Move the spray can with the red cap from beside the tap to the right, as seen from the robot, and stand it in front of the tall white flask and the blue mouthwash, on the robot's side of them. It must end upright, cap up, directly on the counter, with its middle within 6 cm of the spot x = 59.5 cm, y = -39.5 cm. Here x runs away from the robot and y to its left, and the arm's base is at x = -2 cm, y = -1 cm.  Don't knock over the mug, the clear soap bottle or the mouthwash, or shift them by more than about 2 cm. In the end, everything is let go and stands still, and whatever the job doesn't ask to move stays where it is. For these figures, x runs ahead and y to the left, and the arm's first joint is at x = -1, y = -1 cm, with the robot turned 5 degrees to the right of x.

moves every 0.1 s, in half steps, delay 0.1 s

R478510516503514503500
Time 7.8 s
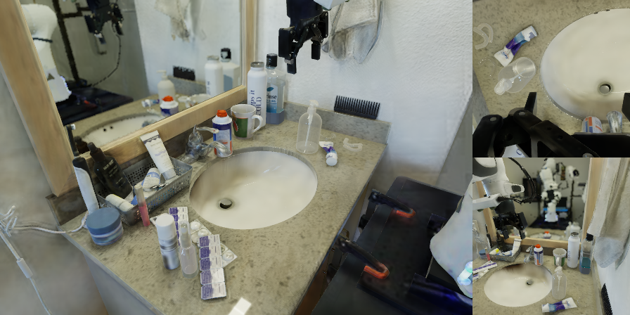C531 R544544426513598514428519433088e620445336

R457522531505530507500
R434532545508538510500
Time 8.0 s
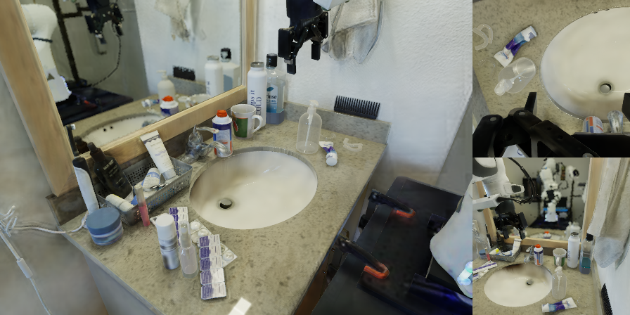C531 R544544426512598515426519435088e619445337

R420538557508540510500
R423538558508536508500
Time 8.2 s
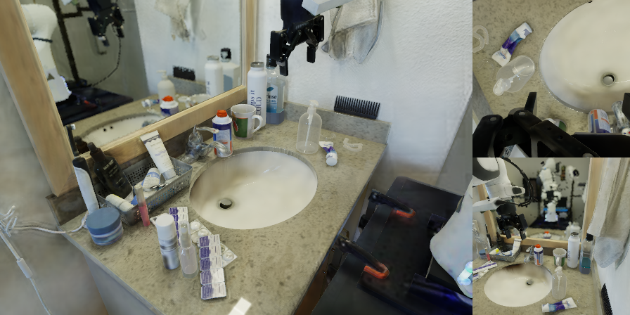C531 R540547428511598515420518443088e616445340

R420538564508536508500
R419536566508536508500
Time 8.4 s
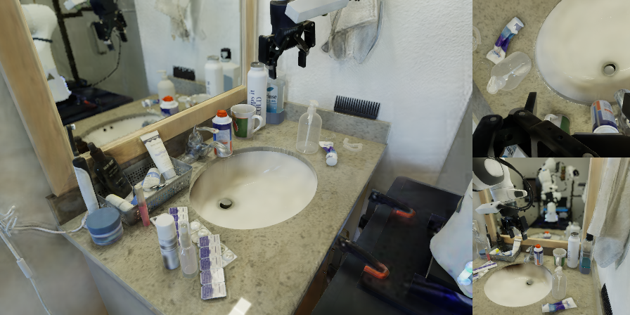C531 R534550431510598516415517450088e611445344

R425534564507534506500
R423534565507534506500
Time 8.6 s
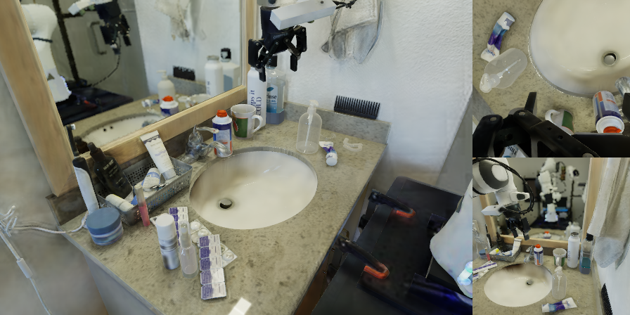C531 R529552435509598516410515458088e606445349

R420536568509536507500
R423534565509534507500
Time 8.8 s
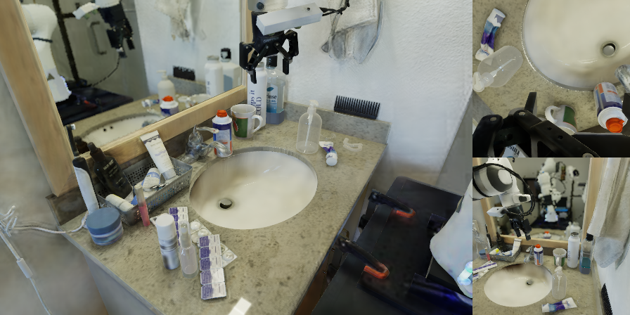C531 R524555438509598517407514466088e602446353

R421536566509534507500
R419538564508536508500
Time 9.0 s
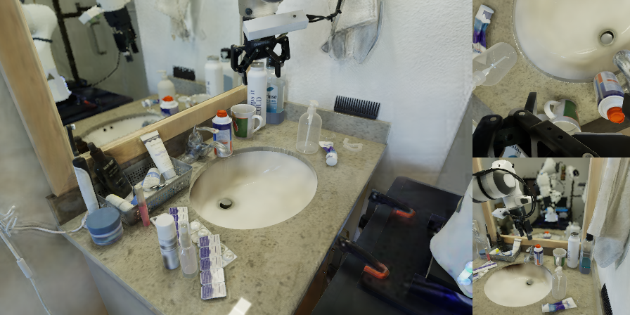C531 R519557442509598518404513475088e598448358

R422536561508534508500
R420542562508534508500
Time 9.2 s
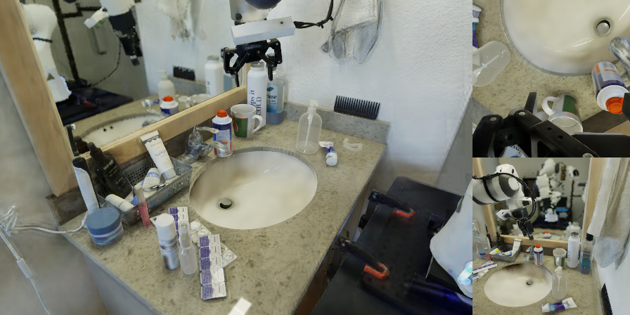C531 R514560446508598519402512483088e593450362

R418546563509536507500
R423546558509534507500
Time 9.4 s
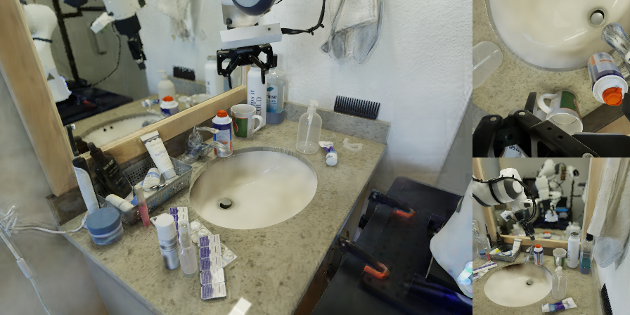C531 R510563449508598519401510492088e589452366

R426552555509534507500
R433552552509532507500
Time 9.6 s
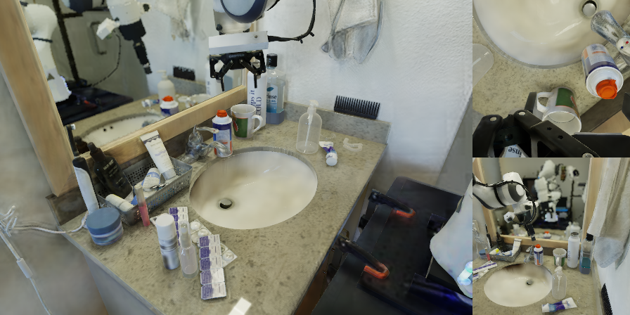C531 R504566453508598520400508500088e585455370

R441548551509528507500
R449540545509524505500
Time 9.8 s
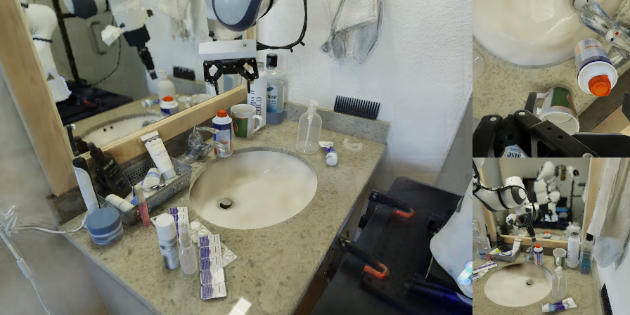C531 R500570455508598521401506508088e581458373

R460534539509522505500
R466528534506520504500
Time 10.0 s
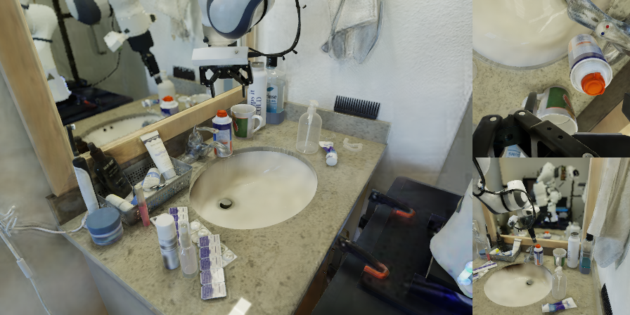C531 R497574457508597521401505514088e578461376

R472522527506518504500
R476518525506516504500
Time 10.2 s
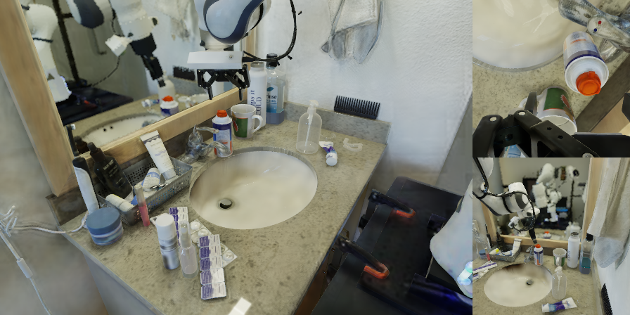C531 R495576459508597522402504519088e576463377

R479516522508514503500
R481516521508514503500
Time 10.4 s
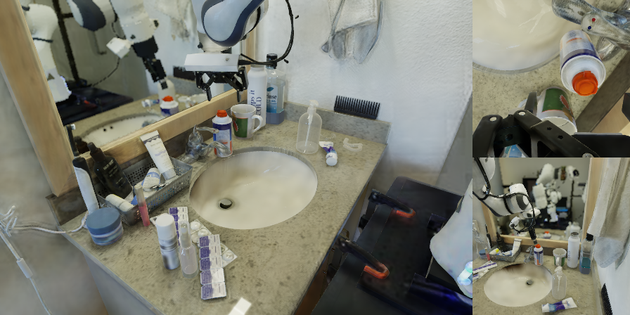C531 R494577460508597522403503523088e575464378

R482516519507512501500
R484514518505512502500
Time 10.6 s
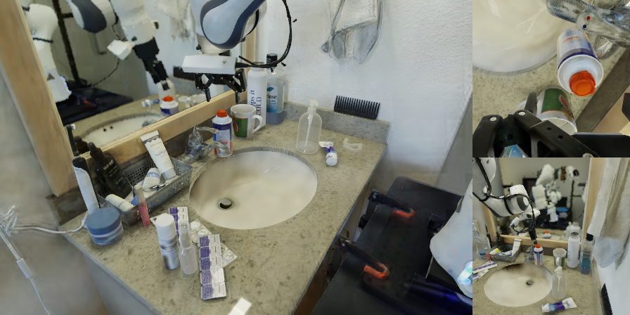C531 R493578461508597523403502526088e574465378

R487510516505508502500
R489506515504504500500
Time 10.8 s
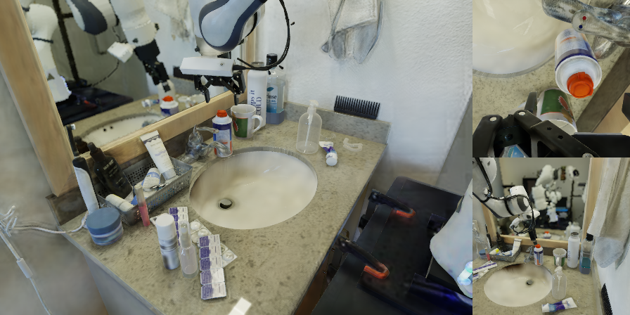C531 R492579461508597523404501528088e573466379

R493502514
R494500511
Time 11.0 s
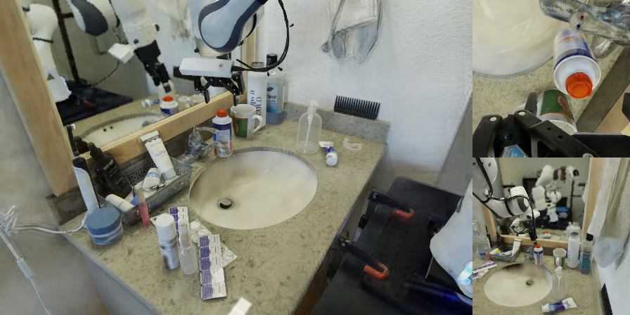C531 R492580461508597523404501529088e572467379

R494500511
R496500510
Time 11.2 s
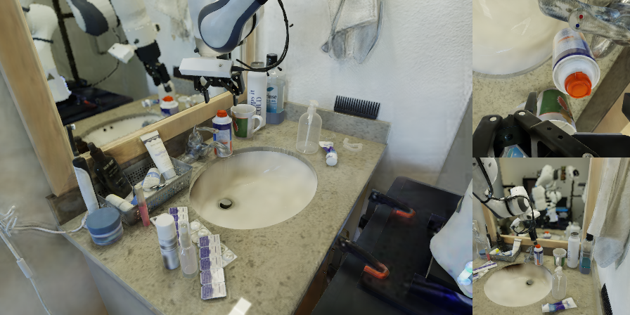C531 R492580462508597523404501529088e572467379

R495500509
R496502506
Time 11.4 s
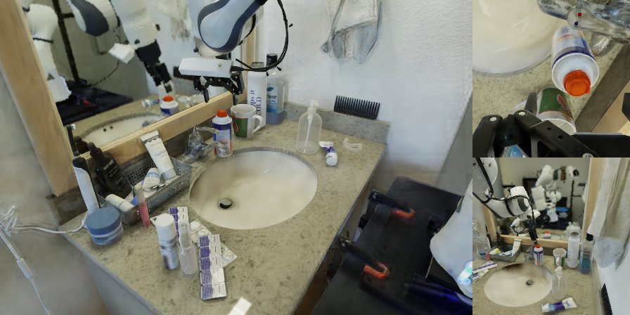C531 R492580462508597524404501529088e572467379

hold
hold
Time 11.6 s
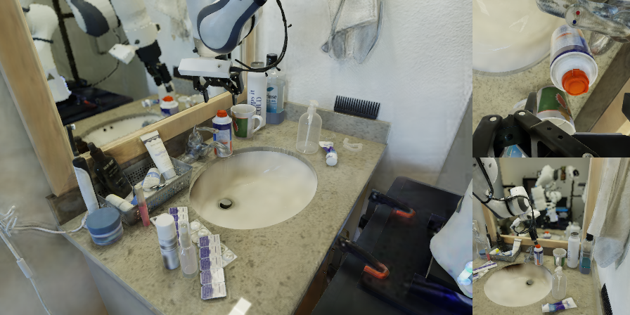C531 R491580463508597524404501529088e571467379

hold
hold
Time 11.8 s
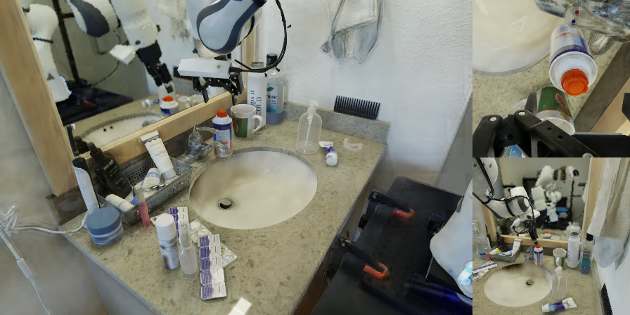C531 R491580463508597525404501529088e571468379

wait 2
R501518502
R500538506
R500558506
R500568506
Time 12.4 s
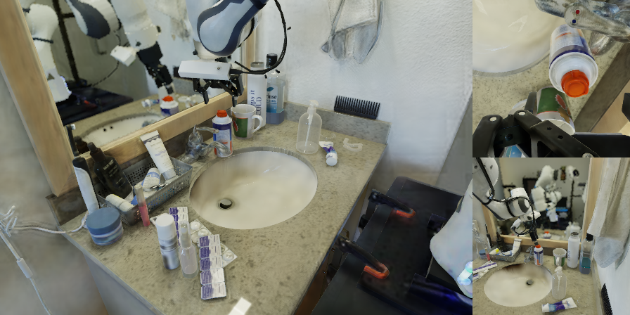C531 R491582463508597525404501529088e571469380

R500566504
R499554503
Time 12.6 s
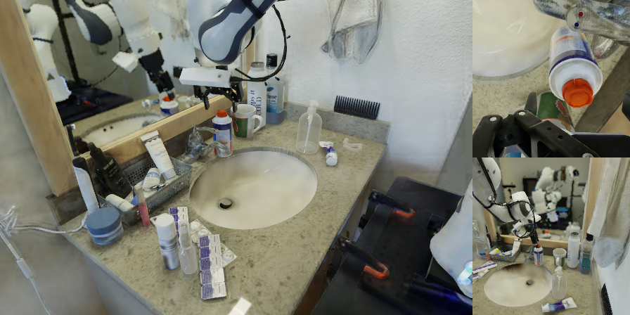C531 R491587464508597524404501529088e569470381

R498542501
R498530501
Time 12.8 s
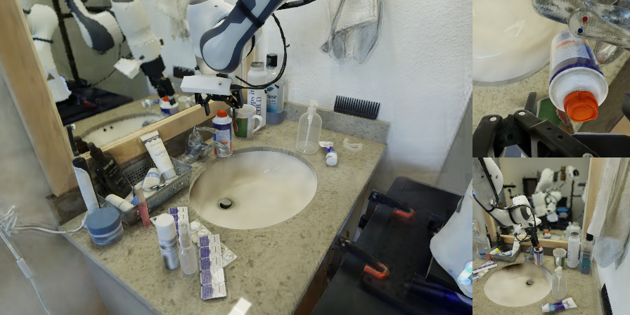C531 R492592464508597524404501529088e568472382

R498522501
R498518501
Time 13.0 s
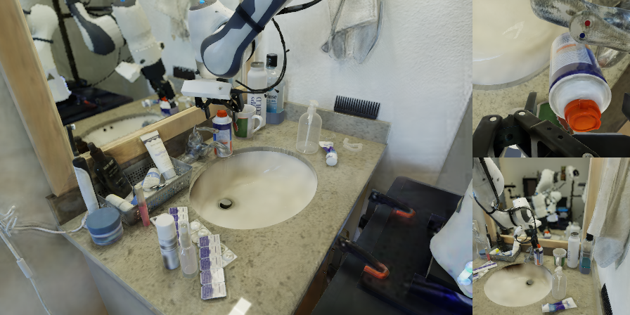C531 R492594464508597524404501529088e567473383

R498516501
R499518503
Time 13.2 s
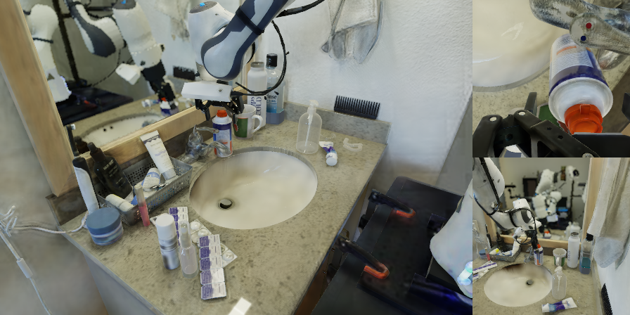C531 R491596464508597524404501529088e567474383

R499520503
R499516503
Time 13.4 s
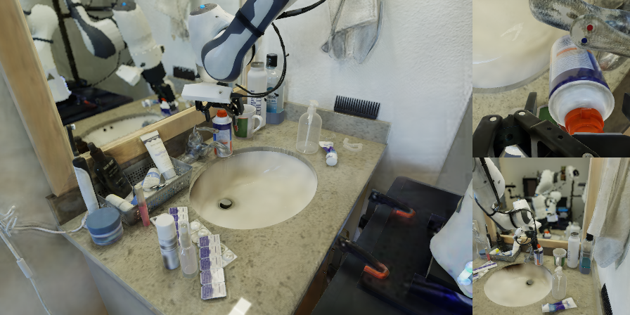C531 R492597464508597524404501529088e567475384

R496510502
R496504502
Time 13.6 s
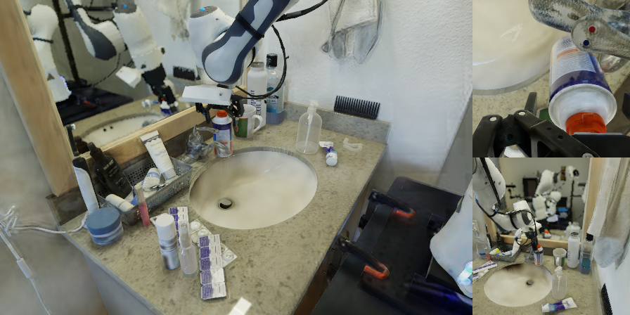C531 R492598464508597524404501529088e566475384

hold
hold
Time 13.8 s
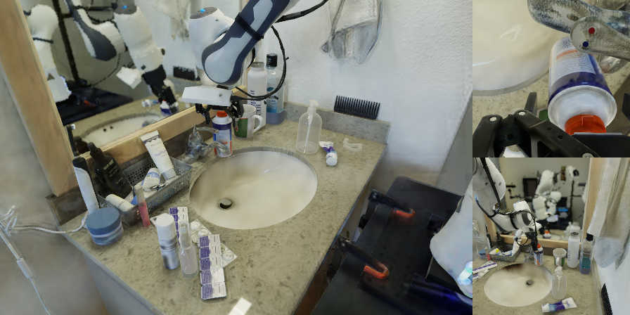C531 R491598464508597524404501529088e566475384

R500500500501502502460
R500500500501502502460
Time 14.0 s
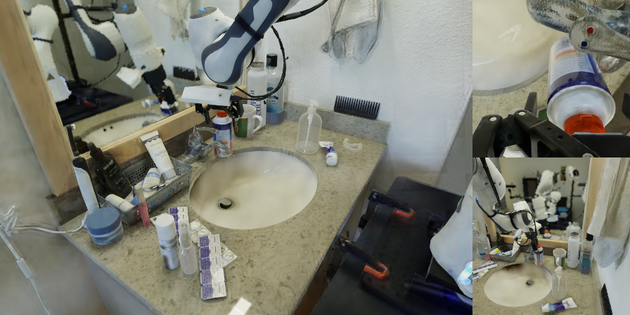C531 R491598464508597524404501529086e566475384

R500502500500500500460
R502502499500500500460
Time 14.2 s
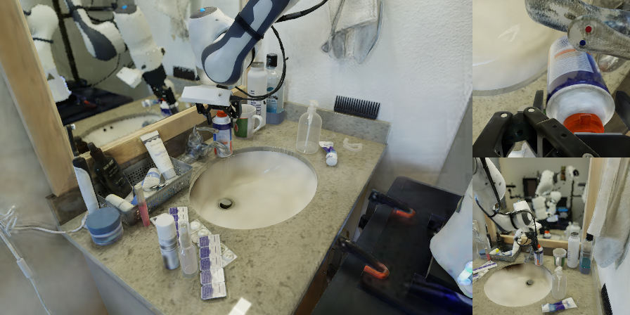C531 R491598464508597525405500530071e566475384

R502502499500500500460
R502502499500500500460
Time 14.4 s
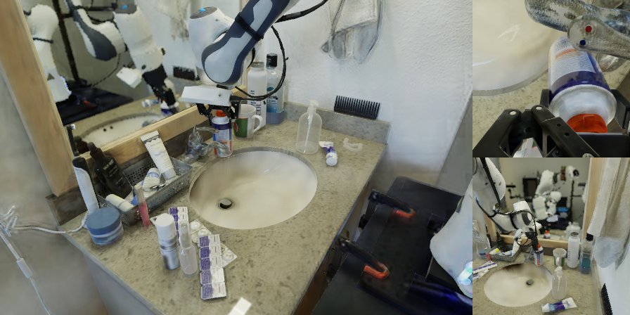C531 R491598464508597525405500530064e566475384

R502502499500500500460
R502502499500500500460
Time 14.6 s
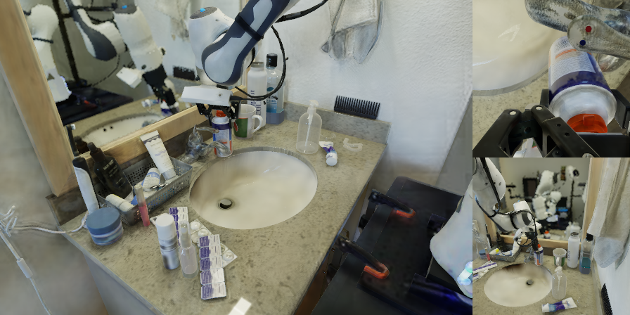C531 R491598464508597525405500530064e566475384

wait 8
R504472500500494500490
R505444502500488500490
R528408504500484500490
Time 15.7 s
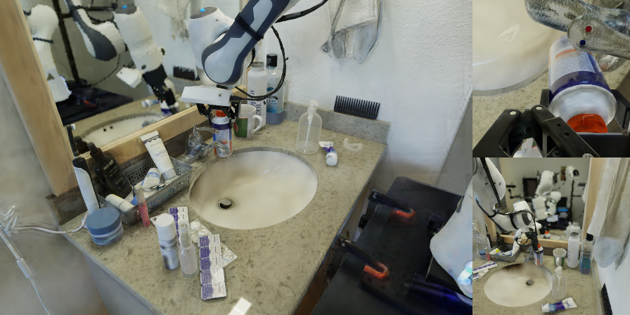C531 R491598464508597525404500529064e566475384

R552372506500480500490
R589360506498478501490
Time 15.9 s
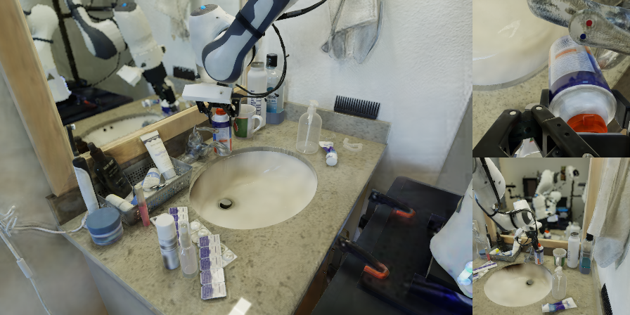C531 R491595465507596526403500526064e567474383

R581384496497484499490
R599396487496484500490
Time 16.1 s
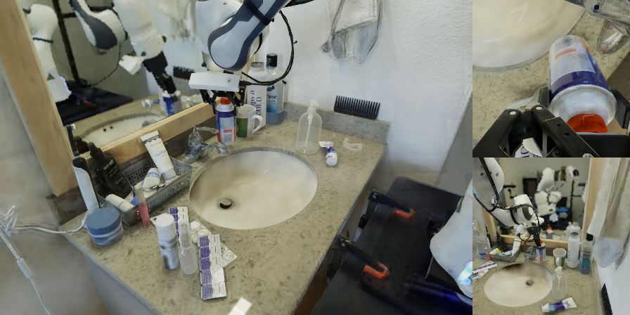C531 R496587468506596527402500522064e572469382

R606404479494482500490
R617400479494480500490
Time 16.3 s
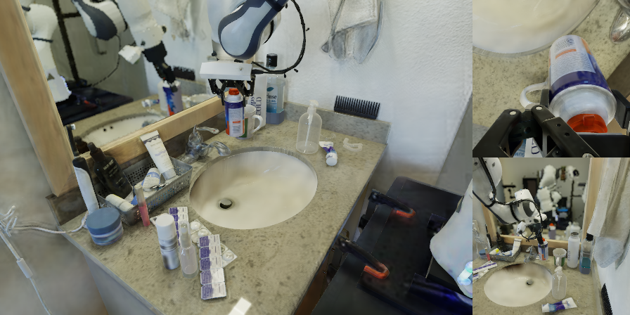C531 R503581469506596528402501519064e577464380

R615402489494480502490
R604406495495480504490
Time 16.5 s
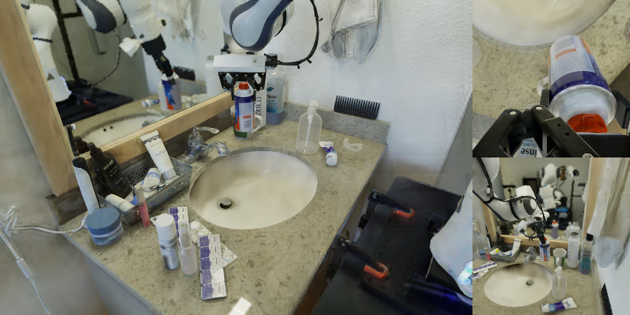C531 R512577470506596527401502515064e582460377

R592414498497482503490
R579426512498482505490
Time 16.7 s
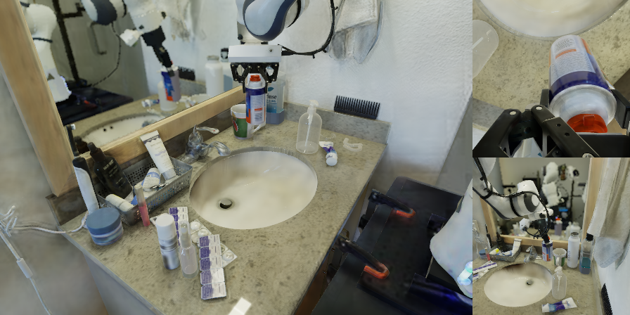C531 R520572471505596527401502512064e587456375

R572436526498482505490
R568442539498482505490
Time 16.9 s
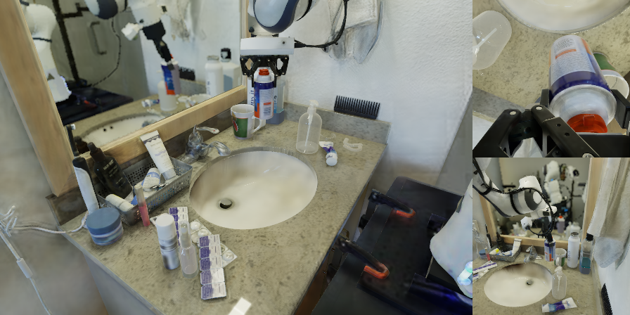C531 R526568473504596527400502509064e591454373

R560452555497482503490
R549460566497484503490
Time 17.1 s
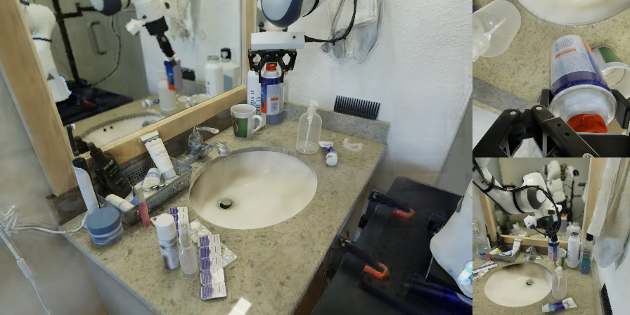C531 R532566477503596526400502505064e593454373

R540464574500484504490
R529472585500482504490
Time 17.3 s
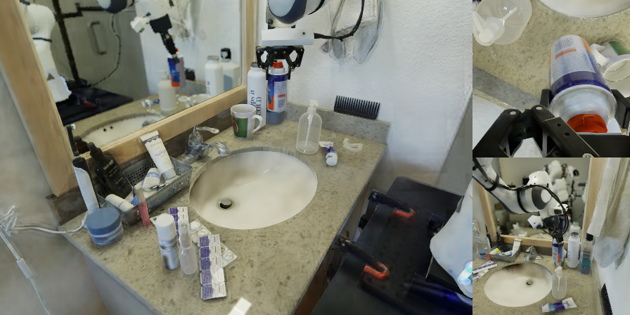C531 R537565481503597526400502502064e594454374

R523484592500482504490
R519492598500482504490
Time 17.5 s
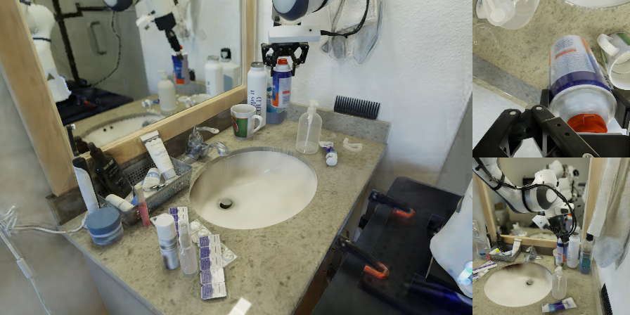C531 R541564486502597526400502499064e595454375

R509520583500482504490
R499538565499484503490
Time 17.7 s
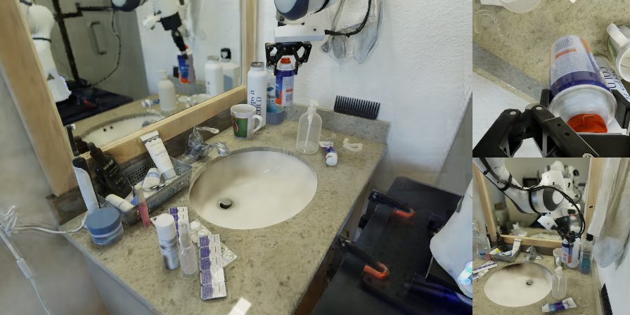C531 R544565492501596526400502496064e595456379

R491548547499484503490
R486540534498486505490
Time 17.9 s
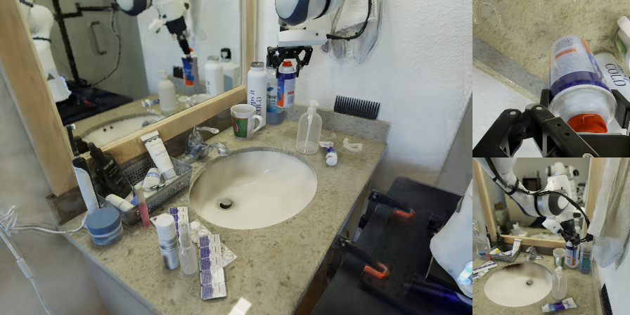C531 R545569496500597526400502493064e594458383

R483528527498488505490
R485514521500488504490
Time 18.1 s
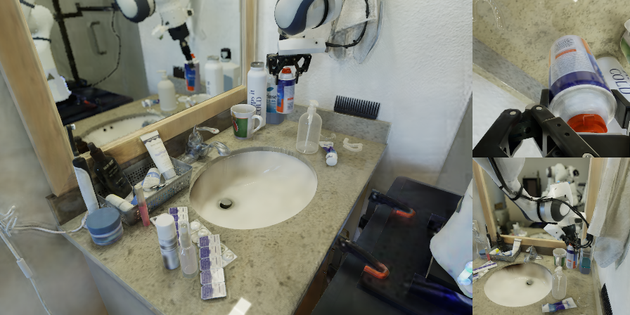C531 R546575498500597526401503490064e593461386

R484504518500490506490
R482500514500490506490
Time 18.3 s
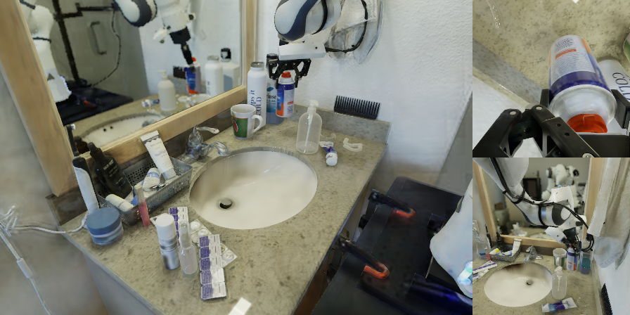C531 R546578498500597525401503489064e592462387

R484496513500492506490
R485496511500492504490
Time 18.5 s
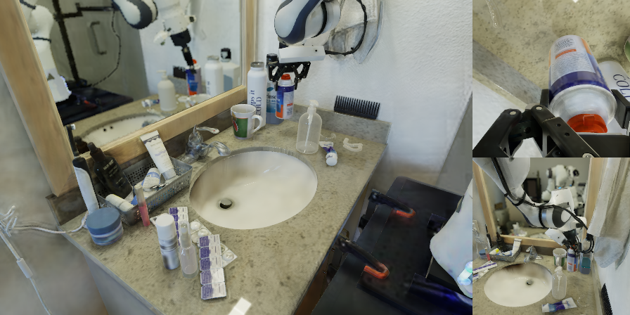C531 R545580499499597526401503487064e592463388

R485496511500492504490
R484496509500492504490
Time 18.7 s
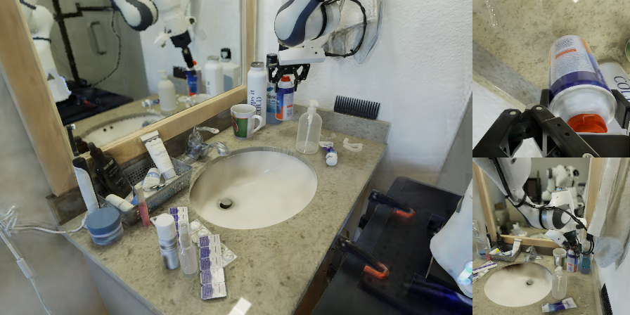C531 R545582499499597526401503486064e591463389

R485492511500492506490
R487486510500494506490
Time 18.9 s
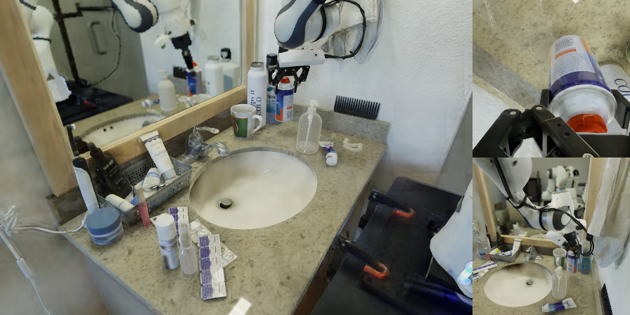C531 R545583499499597526401503486064e591464389

R487480510500494506490
R488476507498496505490
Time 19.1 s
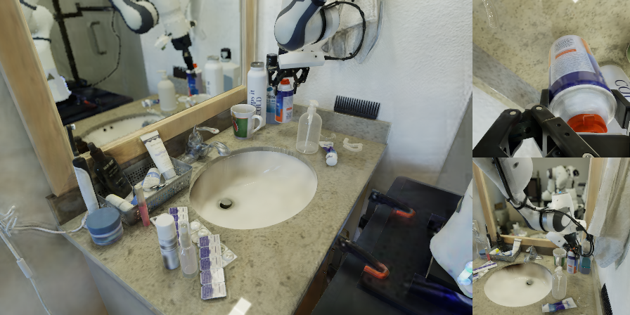C531 R545584499499597526401503485064e591464390

R485474506498496505490
R485474506498496505490
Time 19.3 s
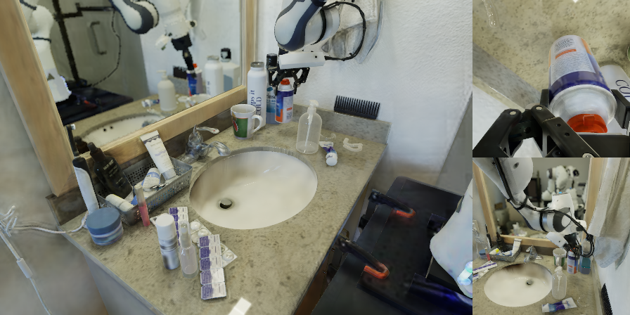C531 R545584499498597526401502485064e591464390

R489476505
R494482502
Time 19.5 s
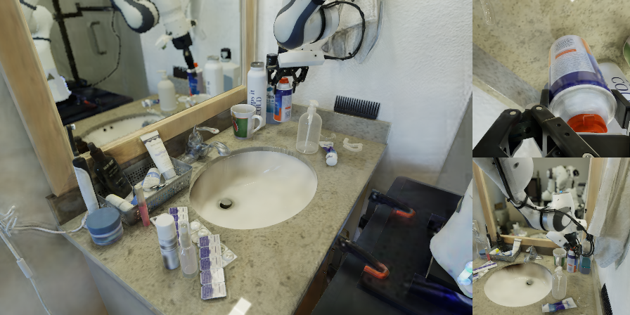C531 R544583500496597526401501484064e591464390

R501488497
R502494495
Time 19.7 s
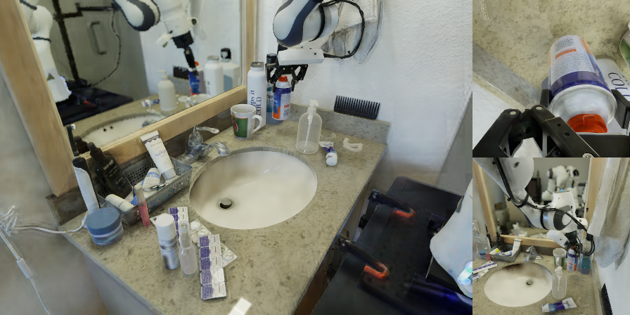C531 R543582501495596526401500483064e592464390

R501496493
R502498495
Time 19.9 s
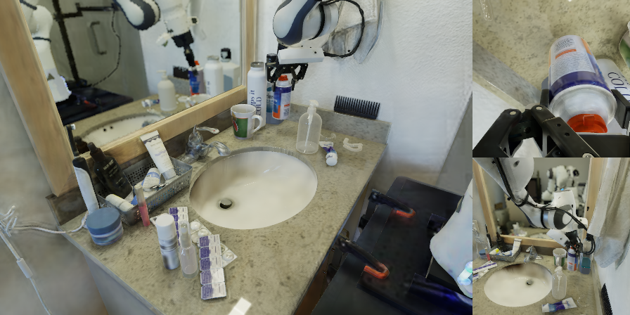C531 R543581501496597525401500483064e592464390

R503500497
hold
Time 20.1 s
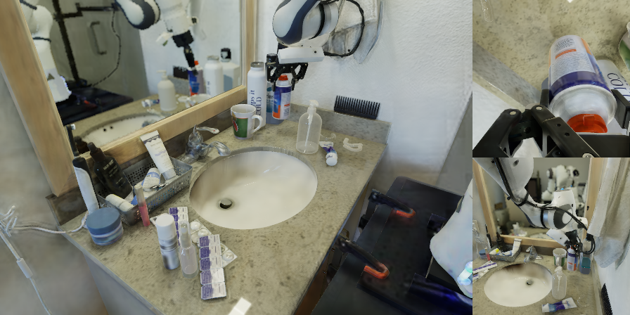C531 R543581500496597525401500483064e592464390

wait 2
R501526497
R502550499
R502550499
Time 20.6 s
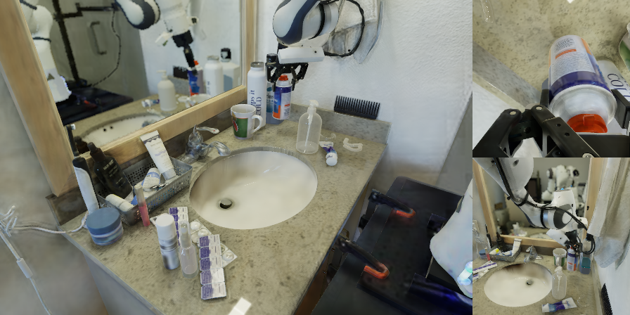C531 R544581500496597524401500483064e592464390

R498560505
R498560510
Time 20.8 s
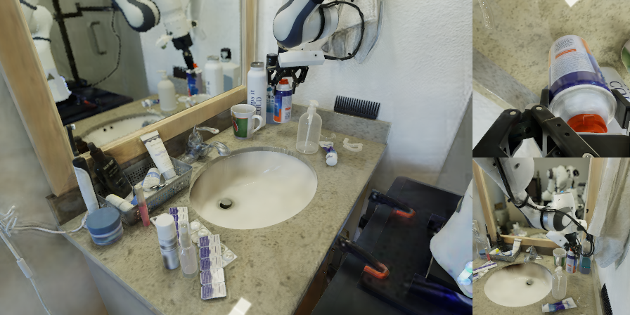C531 R544585499497597523401501483064e591465391

R496558512505500502490
R496554512505500502490
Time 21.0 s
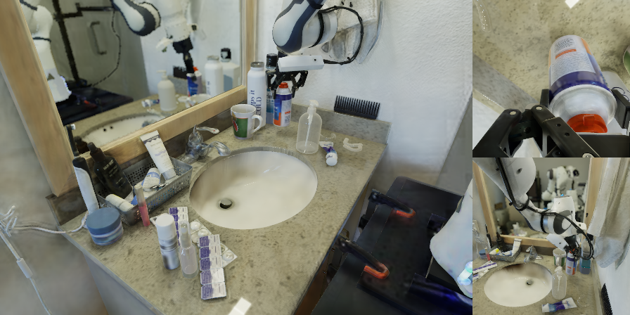C531 R544588499496597523402500483064e591466392

R498544512505500502490
R498538512507500501490
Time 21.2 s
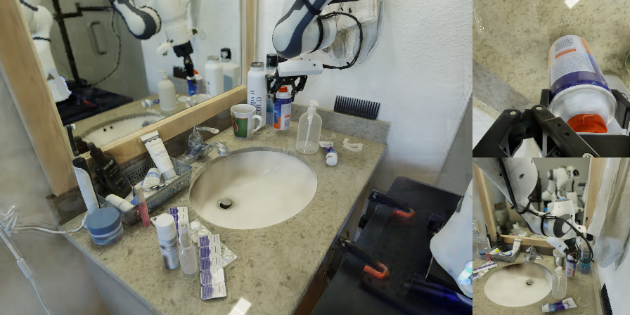C531 R544591499496597523402500483064e590468394

R498532512507500501490
R498530512
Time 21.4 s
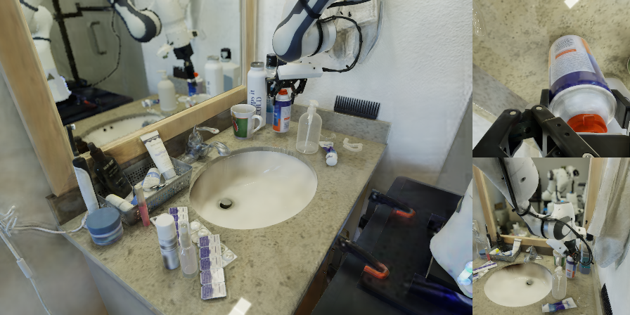C531 R544593499496597523402500483064e590469395

R498530510
R498532510
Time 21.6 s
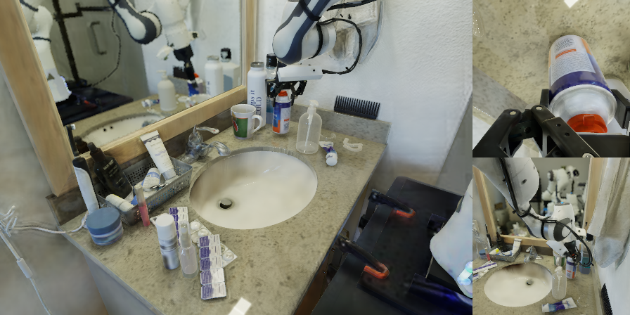C531 R544595499496597523402500482064e590469395

R499528509
R500522511
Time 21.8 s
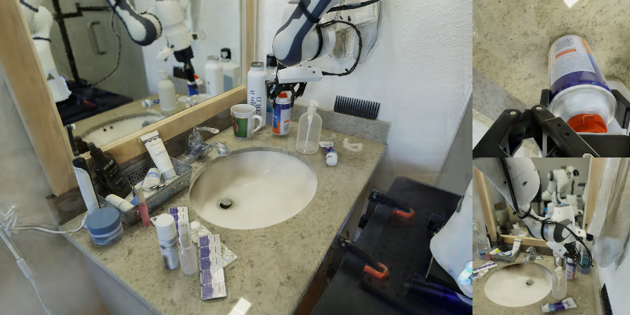C531 R544596499496597523402500482064e589470396

R498516512
R498512512
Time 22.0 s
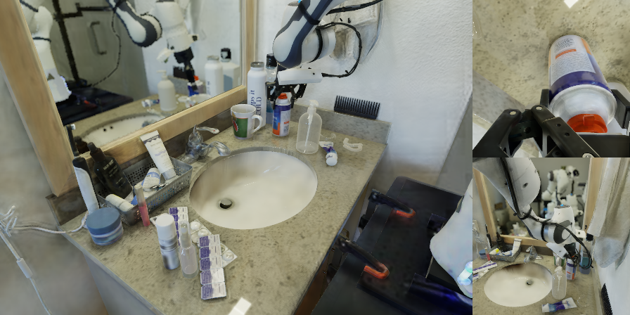C531 R544597499496597523402500482064e589470396

R498512510
R498512510
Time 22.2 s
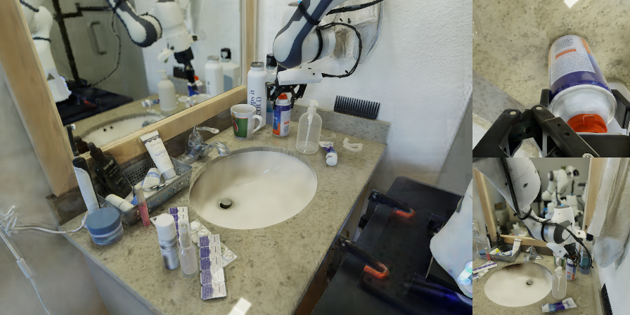C531 R544597499495597523402500482064e589470396

R499512507
R500510504
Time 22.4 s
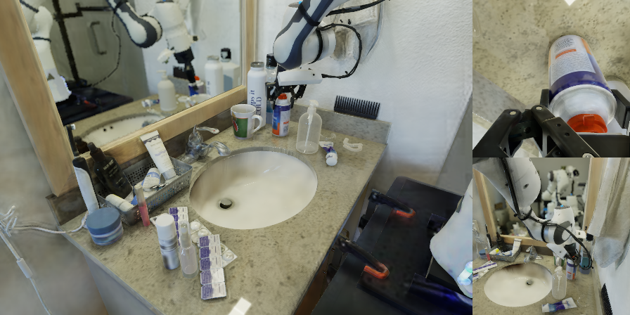C531 R544598500495597524402499482064e589471396

R499506503
hold
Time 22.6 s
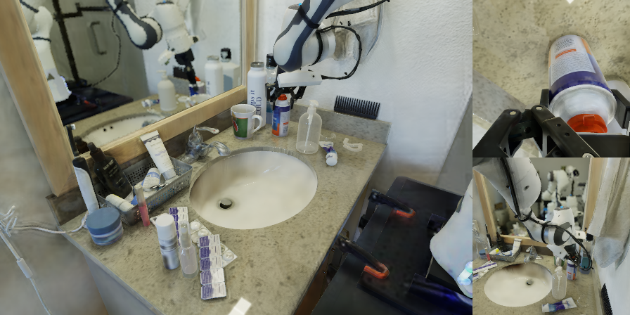C531 R544598500495597525402500482064e589471397

hold
R500502500499502498514
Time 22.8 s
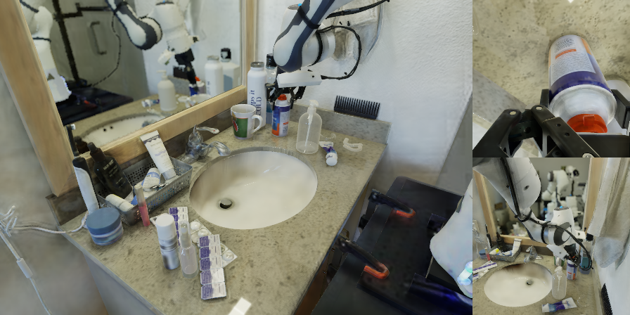C531 R543598500495597526402500482064e588471397

R502502499500502500514
R502502499498500501514
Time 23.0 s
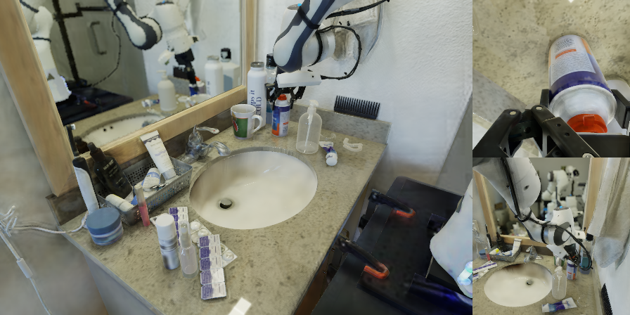C531 R543598500496596526402500483067e588471396

R502502499498500501509
R501480497
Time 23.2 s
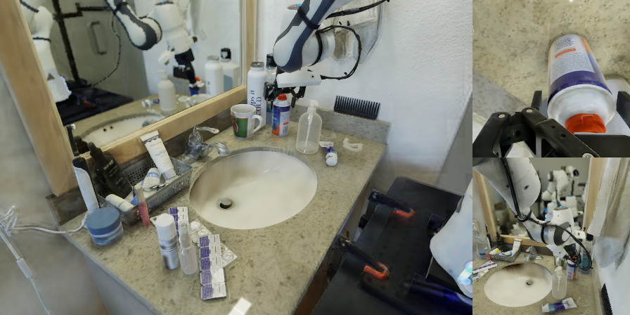C531 R543598500496596526401500483078e588471396

R501456497
R501418497
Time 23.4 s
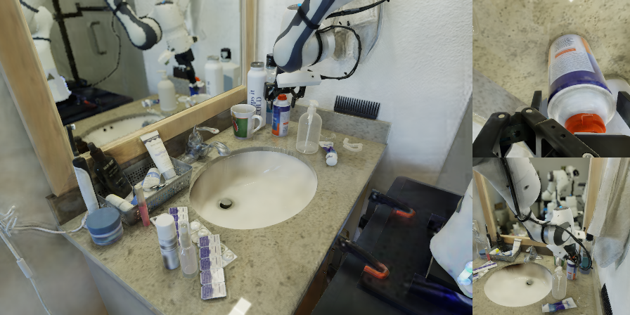C531 R543598500496596526401500483078e588471396

R503384492
R506362478
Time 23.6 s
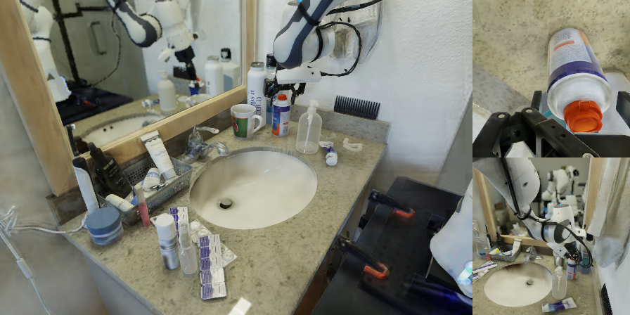C531 R543594502495596527401500483078e589469395

R508350462
R507358445493498499500
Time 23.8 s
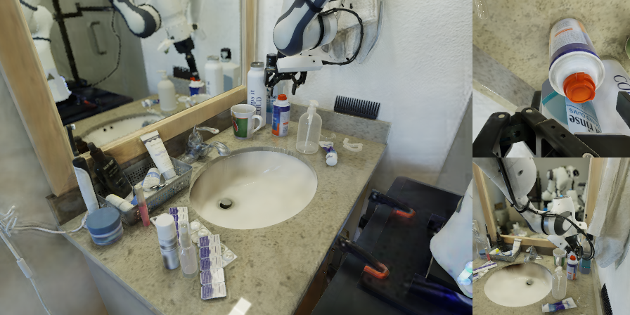C531 R543584502496596528401500484078e591466391

R509372429493498499500
R507416434494498500500
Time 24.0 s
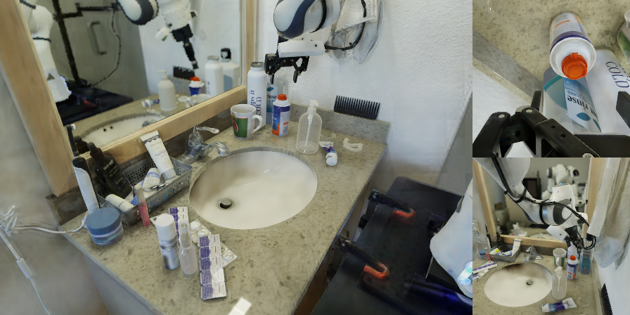C531 R543573501496596528401501484078e593461386

R507456445494498500500
R506486458494498500500
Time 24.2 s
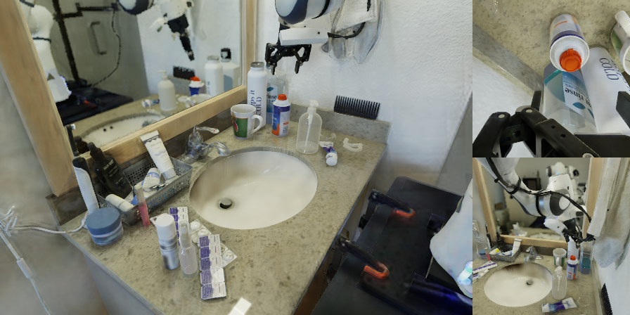C531 R544566498496596528401501484078e595458382

R504502468494498500500
R502504473494498500500
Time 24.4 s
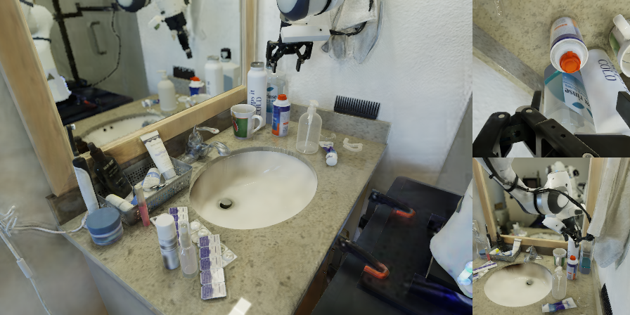C531 R544565497496596528401501484078e595457381

R501500478494498500500
R499494481
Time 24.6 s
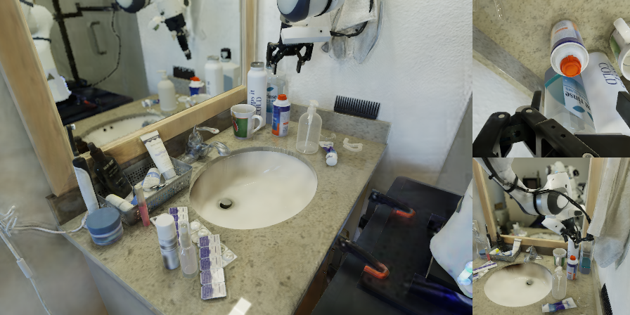C531 R544566496496596527401501484078e595457380

R500492485
R501492491
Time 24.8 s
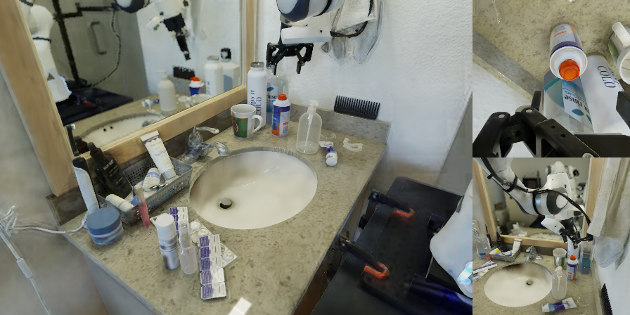C531 R544566494496596526401501484078e596456380

R503496497
hold
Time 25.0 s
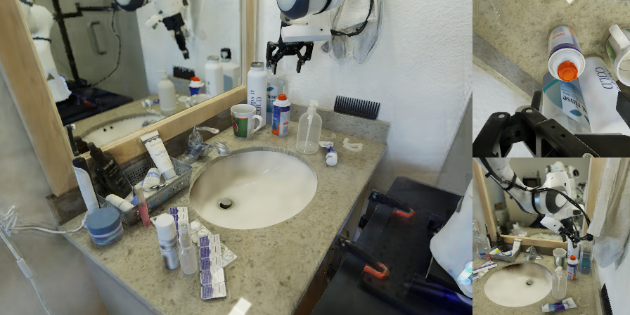C531 R544565493496597526401500483078e596456379

R503502501
R501504502
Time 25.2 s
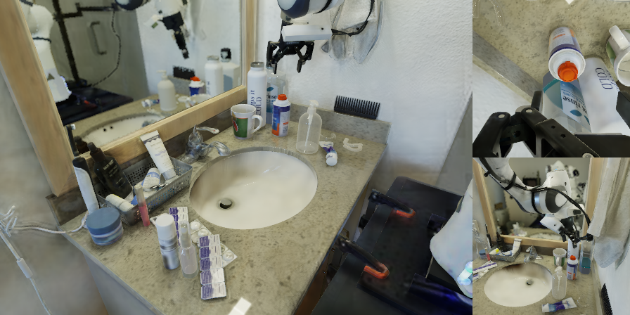C531 R544564493496597525401500483078e596456379

hold
R497502503
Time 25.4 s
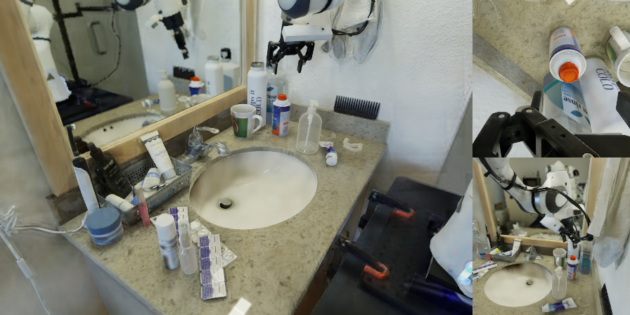C531 R545565493496597525401500483078e596456379

R497500503
R500500504
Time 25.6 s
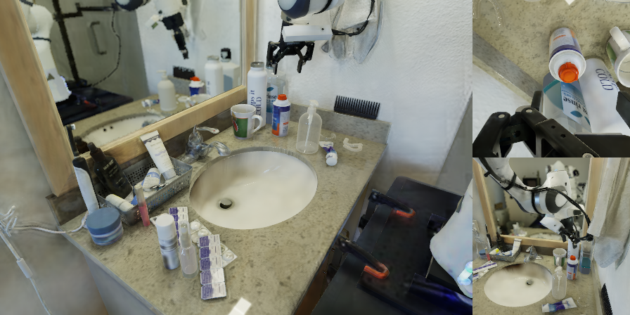C531 R545565493496597525401500483078e596456379

R500500504
R500500504
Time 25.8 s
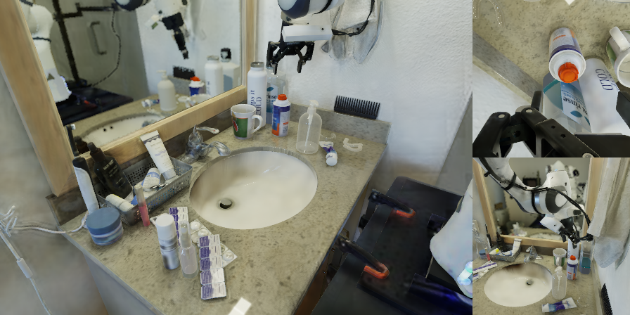C531 R545565493496597525401500483078e596456379

R497500503
R497500503
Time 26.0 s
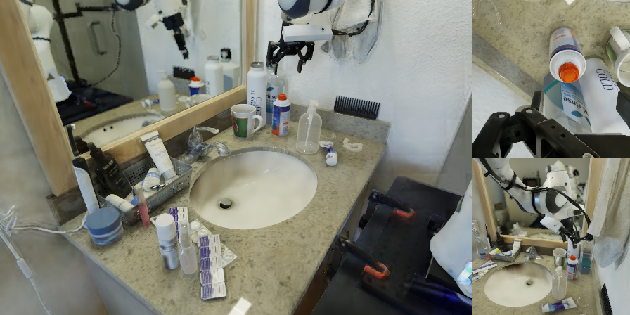C531 R545565493496597525401500483078e596456379

R497500503
R497500503
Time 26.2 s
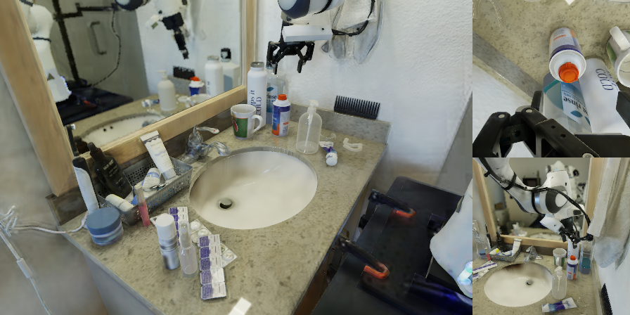C531 R545565493496597525401500483078e596456379

R497500503
R497500503
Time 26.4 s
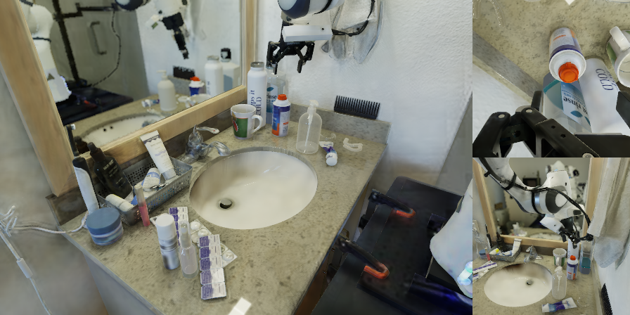C531 R545565493496597525401500483078e596456379

R497500503
R498500505
R500502504
R499502503
done
